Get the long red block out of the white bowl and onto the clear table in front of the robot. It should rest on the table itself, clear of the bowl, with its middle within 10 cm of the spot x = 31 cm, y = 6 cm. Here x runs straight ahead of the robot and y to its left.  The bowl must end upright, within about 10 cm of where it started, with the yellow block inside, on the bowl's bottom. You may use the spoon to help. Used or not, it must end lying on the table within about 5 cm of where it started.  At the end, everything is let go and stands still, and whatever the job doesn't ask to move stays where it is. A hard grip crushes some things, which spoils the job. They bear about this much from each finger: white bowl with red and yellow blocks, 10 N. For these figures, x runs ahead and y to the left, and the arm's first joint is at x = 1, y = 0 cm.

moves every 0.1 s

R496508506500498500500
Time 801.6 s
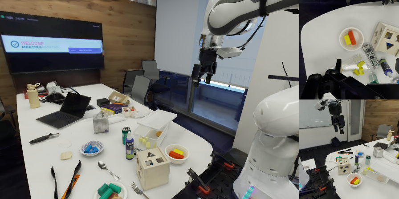C519 R565543419499599510422506438088e632472312

R492516512499496500500
R488528519499494500500
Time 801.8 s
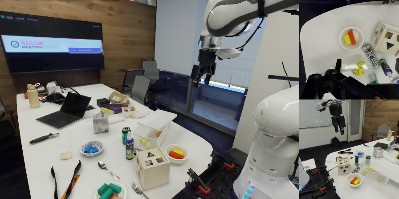C519 R564545420499599510423506437088e632471313

R485537524498492500500
R487536523498492500500
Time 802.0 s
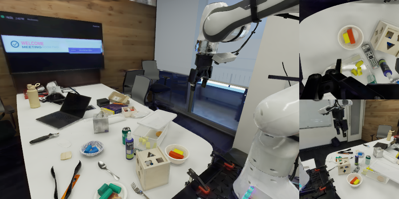C519 R562550423498600510425505434088e629468317

R487538524498492499500
R487539524498492499500
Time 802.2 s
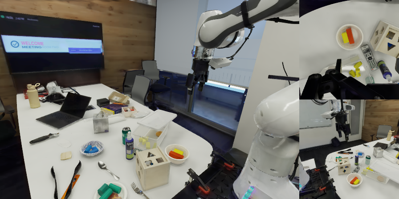C519 R560556426498600508427504432088e627465322

R487542525499492499500
R490533520499493499500
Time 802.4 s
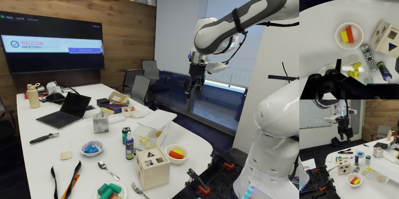C519 R558561429498600507429504429088e624463327

R491535519499493499500
R491536519500493499500
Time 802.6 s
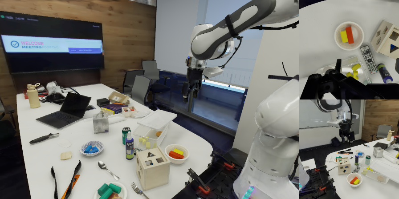C519 R557567431498600507431503428088e620461332

R490540521500492500500
R493532517500494500500
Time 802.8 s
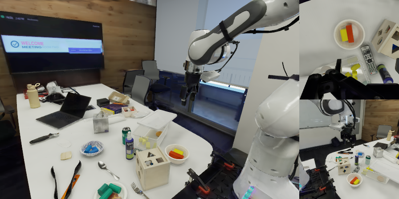C519 R556572433498600506433503426088e617460337

R493535516499494499460
R491537517499493499460
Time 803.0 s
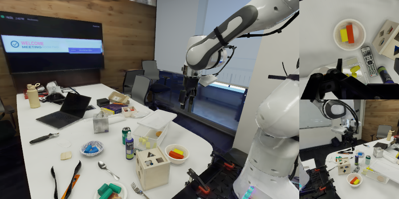C519 R555577435498600506435503424080e614459342

R489540520499492500460
R491532517499494500468
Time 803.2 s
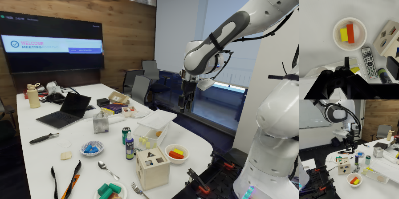C519 R554583437499600505438503422061e611458347

R490534518499494500478
R488535520499494500488
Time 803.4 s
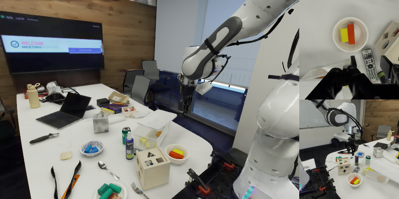C519 R553588438499600505440503420045e607458352

R486540522499493500500
R489531519499495500500
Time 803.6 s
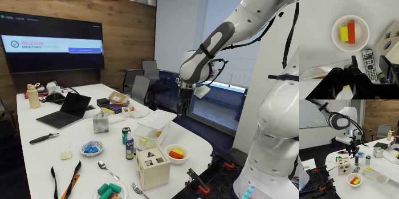C519 R552593440499600505442503418043e603458357

R489535520499494500500
R489537521499494500500
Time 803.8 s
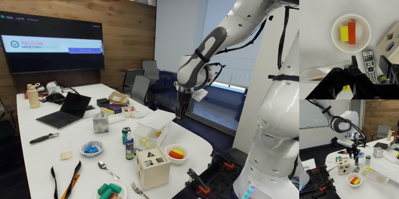C519 R551598441499600504444503417043e598459362

R488542522499493500500
R490533519499495500500
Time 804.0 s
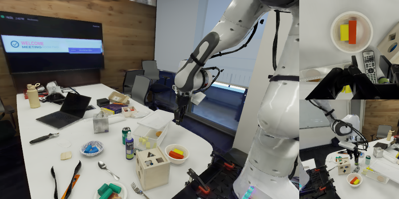C519 R549604443499600503447502415043e594460366

R490536519499494500500
R489538520499494500500
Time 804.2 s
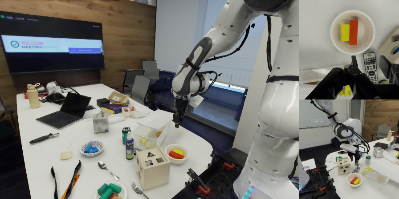C519 R549609445499600502449502414043e589462371

R487543521499493500500
R489534517500495500500
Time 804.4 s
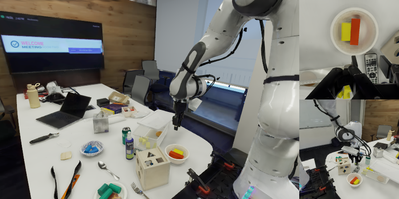C519 R548614446499600502451501413043e585464376

R488538517500494500500
R489540518499494500500
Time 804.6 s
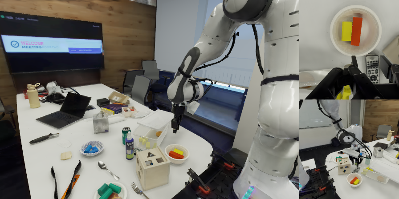C519 R547620448500600501453501412043e581467380

R489544519499493500500
R491535517499495501500
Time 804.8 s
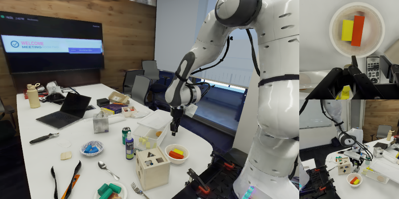C519 R546625449501600501456501410043e577471384

R492539517500495501500
R492540516500495501500
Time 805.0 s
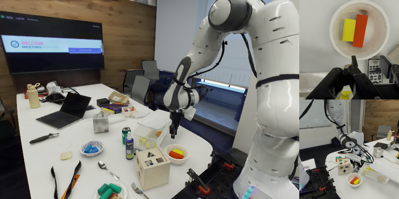C519 R545631450501600500458501409043e575474389

R492537514500495501500
R493537512500496501500
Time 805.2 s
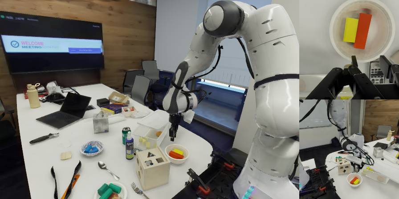C519 R545636451501600500460501408043e572478392

R493533511500497501500
R494529510500497502500
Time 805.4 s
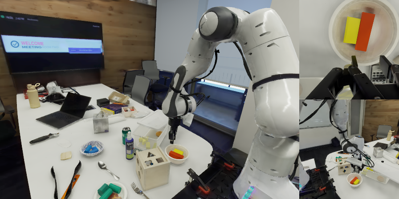C519 R544641451502600500462501408043e570481396

R495522509
R496518508
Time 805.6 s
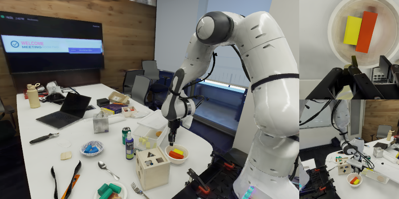C519 R544644452502600500463500407043e569484398

R497514507
R496512506
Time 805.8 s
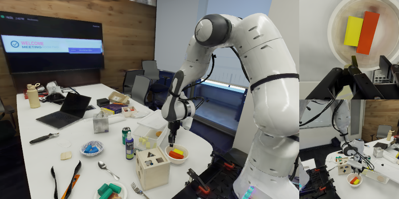C519 R544647452502600500463500407043e569485399

R496511506
R496509506
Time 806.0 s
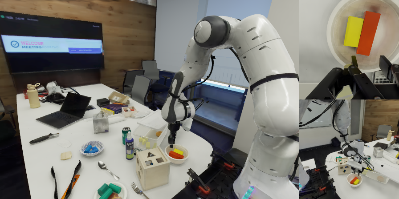C519 R544648452502600500463500407043e569486400

R497509504
R499508503
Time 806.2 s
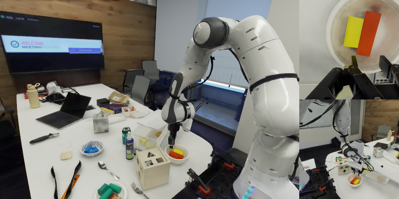C519 R544649452502600500463500407043e568487401

R499507502
R499505503
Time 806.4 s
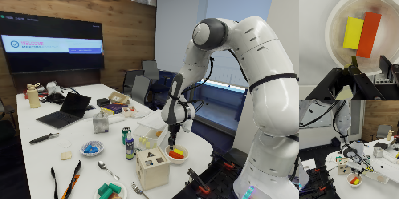C519 R545650451502600500463500407043e568488401

R498503504
R497501504
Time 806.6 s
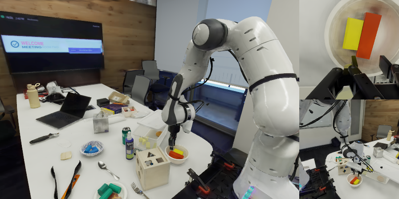C519 R545651451502600500463500407043e568488402

R497500505
R497500505
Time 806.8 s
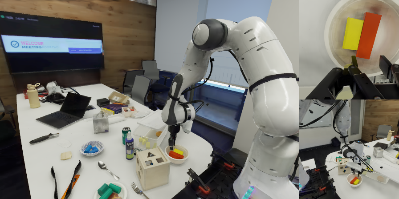C519 R545651451501600500463500407043e568488402

R497500505
R498500504
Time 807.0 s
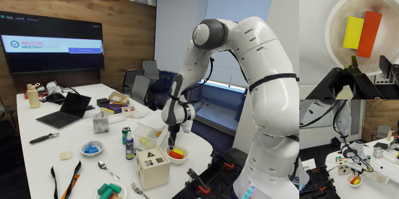C519 R544651452500600500463500407043e568488402

R499500503
hold
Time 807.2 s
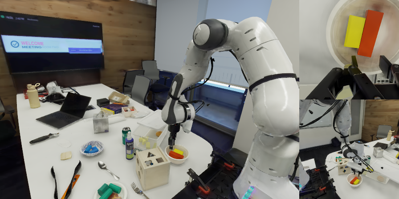C519 R544651452500600500463500407043e569488402

hold
hold
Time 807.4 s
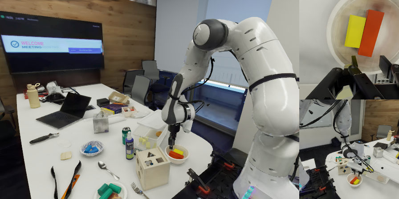C519 R544651452500600500463500407043e569488402

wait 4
R499503500
R498506500
R498508499500499499500
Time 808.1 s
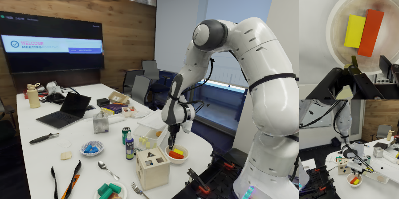C519 R544651452500600500463500407043e569489403

R497510499
R497511499
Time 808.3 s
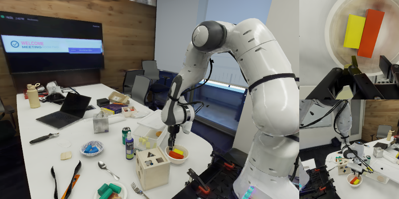C519 R544653452500600500464500407043e568490403

R497511500500498500500
R497511500
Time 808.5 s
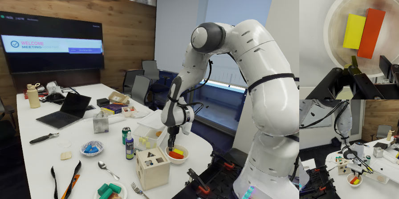C519 R543654452500600500464500407043e568491404

R498511500
R499510501
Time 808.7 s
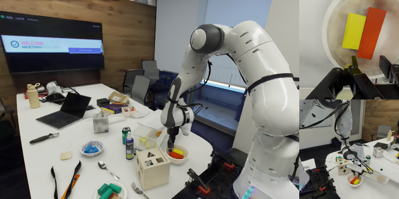C519 R543656452500600500465500406043e567492405

R500510501
R500510501
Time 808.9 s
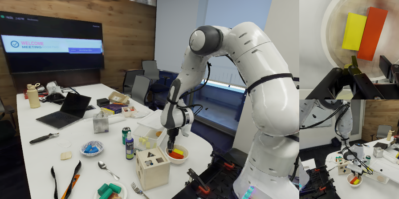C519 R543657452500600500465500406043e567493405

R500510501
R500511501
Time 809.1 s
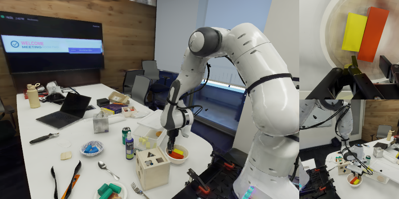C519 R543658452500600500465500406043e566495406

R501511501
R501510501
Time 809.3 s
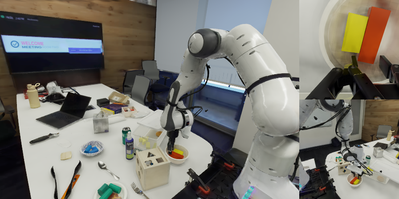C519 R543660451500600500465500406043e566496407

R502508501
R501506501
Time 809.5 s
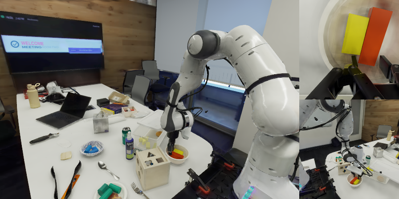C519 R543661451500600500465500406043e566497407

R501504501
R500502500
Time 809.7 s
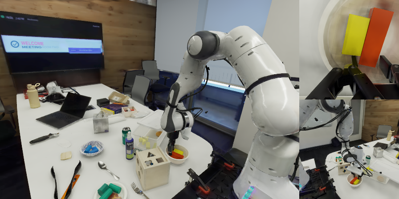C519 R544662452500600500465500406043e566497408

hold
hold
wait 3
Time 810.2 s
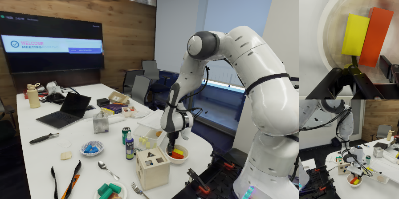C519 R543662451500600500465500406043e566497408

R501500501500500500460
R501501501500500500460
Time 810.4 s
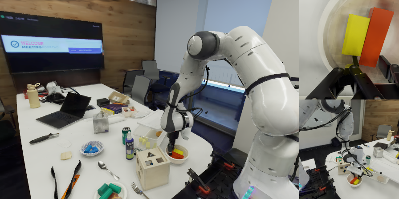C519 R544662452500600500465500406036e566497408

R500500500500500500460
R500500500500499499468
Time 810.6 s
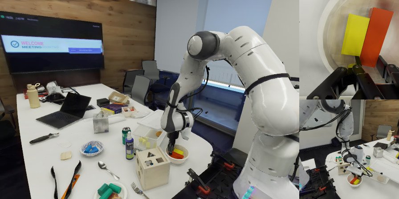C519 R544662452500600500465500406032e566498408

R501496498500499499468
R503492496500499499468
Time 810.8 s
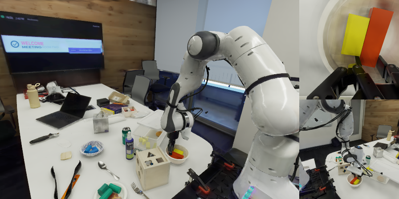C519 R544662452500600500465500406032e566497408

R504483494
R506474491
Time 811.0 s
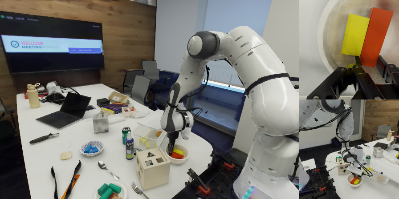C519 R543662452500600500465500406032e566497408

R507460488
R508448484
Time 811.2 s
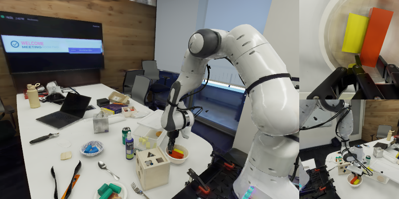C519 R543658452499600501466500406032e567495406

R504444472499496499490
R499443461499491498490
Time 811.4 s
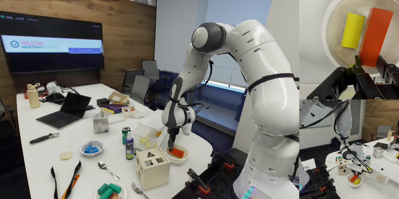C519 R543652450498600501468501405032e569489403

R494454449499485498490
R490466442499480498490
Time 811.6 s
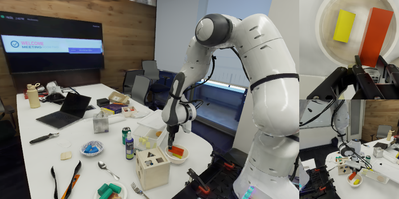C519 R540647445498600501475501403032e569484398

R495478452498484498490
R500485453499484498490
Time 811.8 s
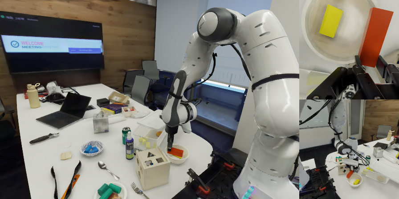C519 R538645438499600500484500401032e569482395

R505489453499483498490
R508490458500485499490
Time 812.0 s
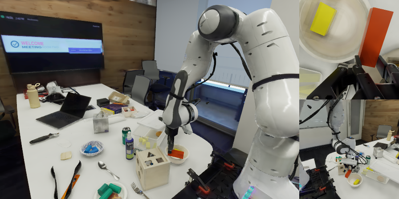C519 R538645432500600499492499400032e568480393

R512490454500484499490
R516490452501483500490
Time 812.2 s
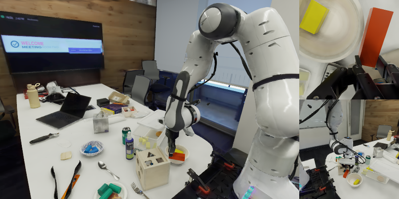C519 R538645427500600499501499400032e568480392

R516490456501484500490
R519496456501483500490
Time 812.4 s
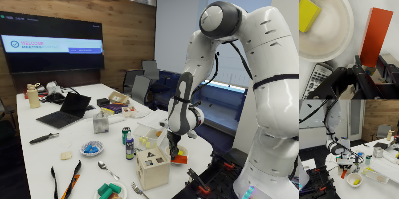C519 R540645421500600499509499400032e568479391

R521501456501481500490
R519502464501484500490
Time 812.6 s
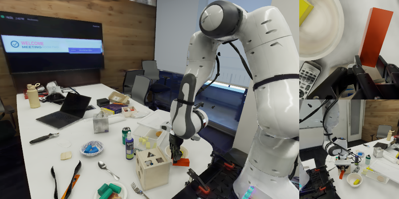C519 R542646415499600499518499402032e567479390

R517514472501482499490
R514524482501481499490
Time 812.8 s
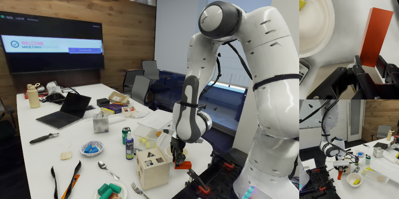C519 R543648410499600499527499404032e566480390

R511523490501485499490
R510527494501486499490
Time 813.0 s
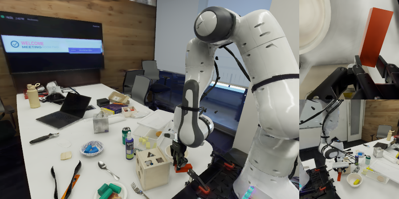C519 R545651408499600499535499406032e563483392

R508527498501488499490
R506525501501488499490
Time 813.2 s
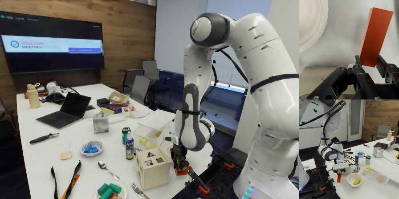C519 R545655407499600498541499409032e561487395

R505523503502490498490
R505520503502492498490
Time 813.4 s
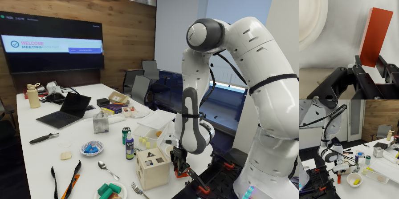C519 R546658407499600498545499411032e559490396

R504516503502494498490
R503512503502496499490
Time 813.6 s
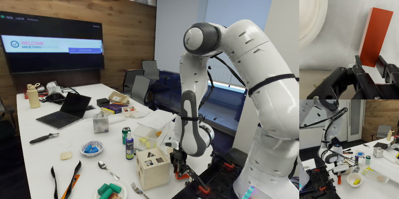C519 R546661406499600498547499412032e557493397

R504510503502497499490
R505509504
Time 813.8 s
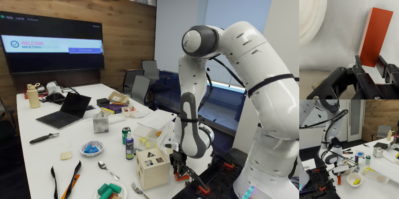C519 R546662406499600499548499412032e556494398

R506507504
R506506503
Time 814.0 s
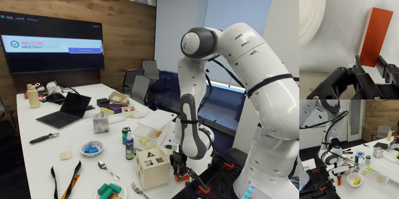C519 R546664406499600499548499413032e555496398

R506504502
R506502503
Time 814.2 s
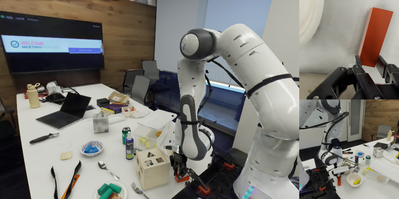C519 R546664406499600499549499413032e555497399

R505501503
R505500504
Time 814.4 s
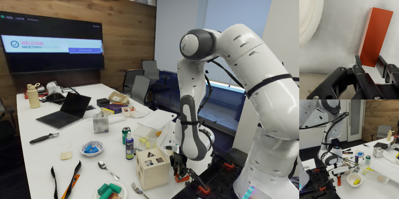C519 R546664405499600499549499413032e555497399

R505500504
R505500504
R505500504
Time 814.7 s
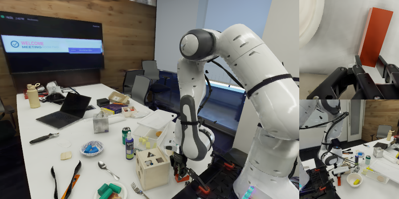C519 R547664406499600499549500413032e554497398

R504500503
R503500501
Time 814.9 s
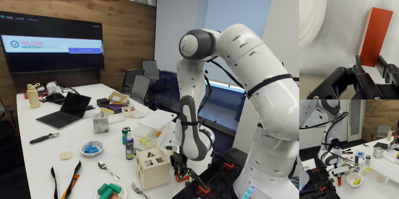C519 R547664406500600500550500413032e554497398

R502500500
hold
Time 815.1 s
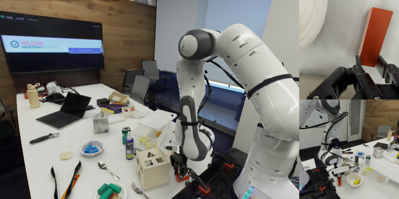C519 R547664407500600500550500413032e553497397

hold
hold
hold
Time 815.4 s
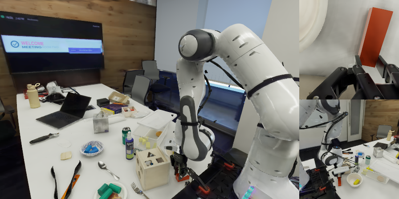C519 R547664407500600500550500413032e553497397

R501500499499501500524
R501499498499501500524
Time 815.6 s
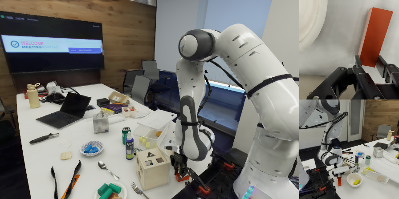C519 R547664407500600500550500413036e553497397

R502495497499501500524
R502490497499500500516
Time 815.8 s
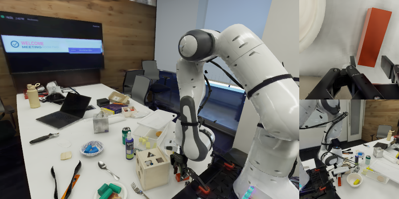C519 R548665406500600500549500413052e553497397

R503479496500500500507
R505468495
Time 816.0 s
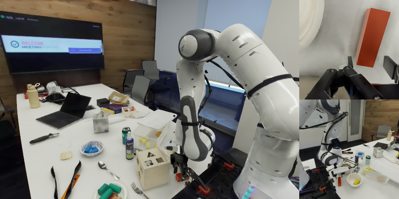C519 R548664406500600500549500413056e554496397

R504457495
R503450496
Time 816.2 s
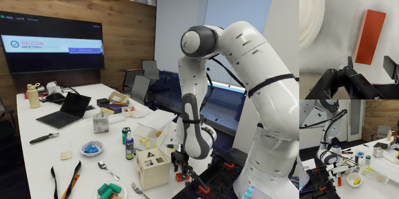C519 R548660406500600501549501413056e556493396

R501450497
R500453498
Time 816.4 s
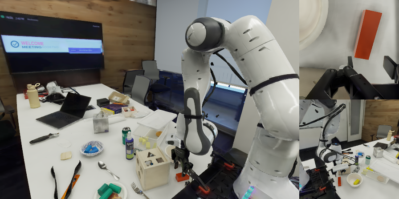C519 R548655406500600501549501413056e559487393

R499461499
R498468501
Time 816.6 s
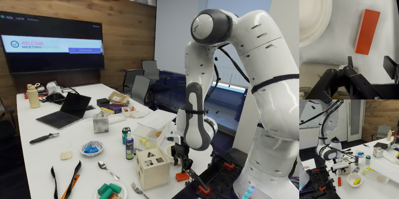C519 R547651407500600501549501413056e562483390

R500477500
R501484499
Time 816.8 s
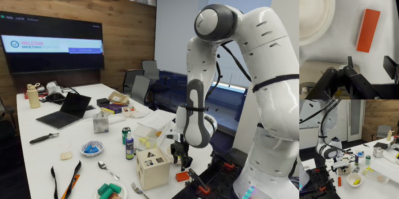C519 R547648407500600501549501413056e563480389

R503488497
R503491497
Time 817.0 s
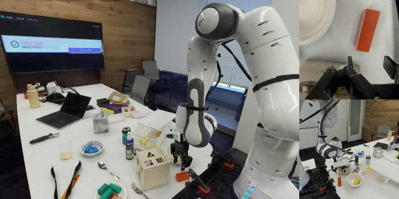C519 R547648407500600501549501413056e564480388

R503491497
R502491498
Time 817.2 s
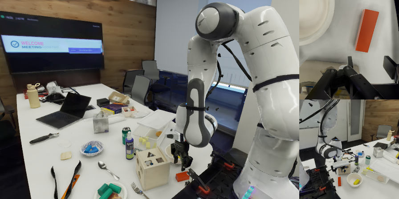C519 R547648407500600501549501413056e564480388

R501491498
R500492499
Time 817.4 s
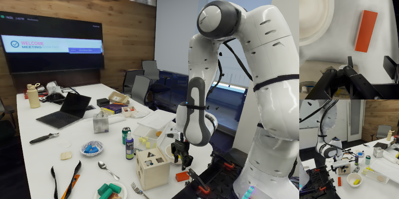C519 R548647407501600501549500413056e565478387

R500495498
R499498498
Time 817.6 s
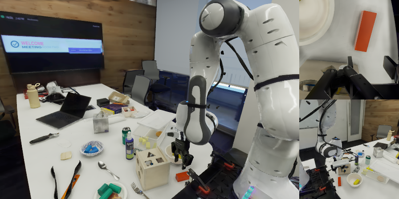C519 R548645407500600501549500413056e566477387

R499501498
R499502499
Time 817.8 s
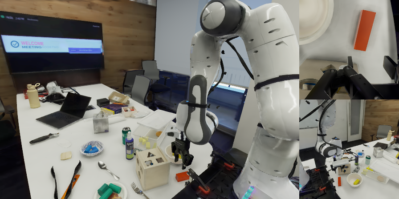C519 R548645406500600500549500413056e567477387

R499503500
R500503501
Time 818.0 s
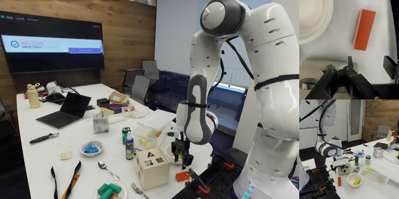C519 R548645406500600500549500413056e567477387

R500503501
R500503501
R500503501
R500503501
R500503501
R499502501
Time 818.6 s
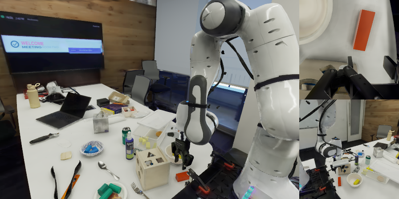C519 R548645406501600500549500413056e567477387

R499502502
R498501502
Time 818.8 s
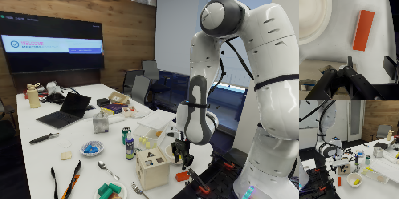C519 R548645406501600500549500413056e566477387

R498501502
R498501502
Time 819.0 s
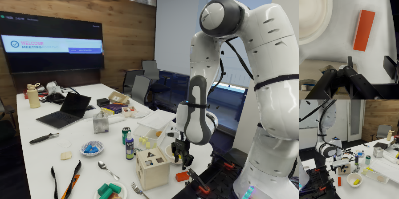C519 R548646406501600500549500413056e566477387

R499501502
hold
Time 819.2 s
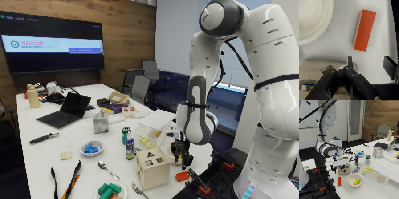C519 R548646406501600500549500413056e566478387

hold
hold
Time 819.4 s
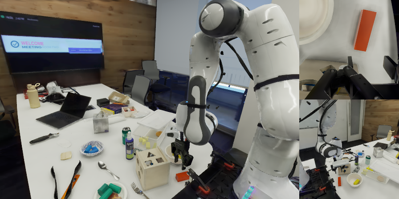C519 R548646406501600500549500413056e566478387

hold
hold
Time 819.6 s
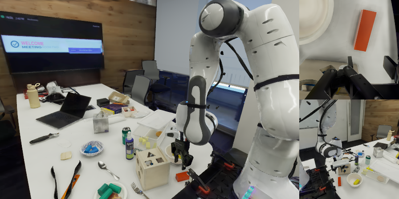C519 R548646406501600500549500413056e566478387

hold
hold
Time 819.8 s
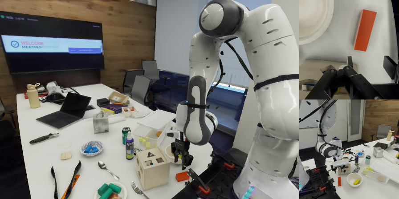C519 R547646407500600500549500413056e566478387

hold
hold
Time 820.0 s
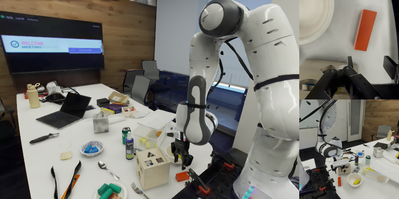C519 R547646407500600500549500413056e566478387

hold
hold
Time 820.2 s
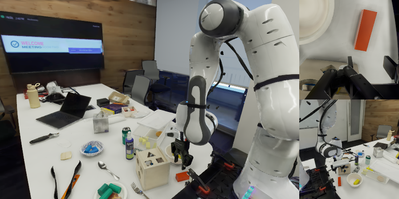C519 R547646407500600500549500413056e566478387

hold
hold
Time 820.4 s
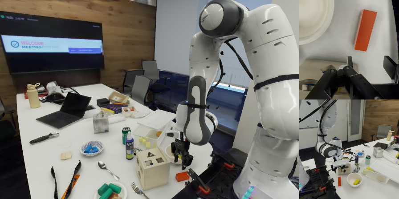C519 R547646407500600500549500413056e566478387

done
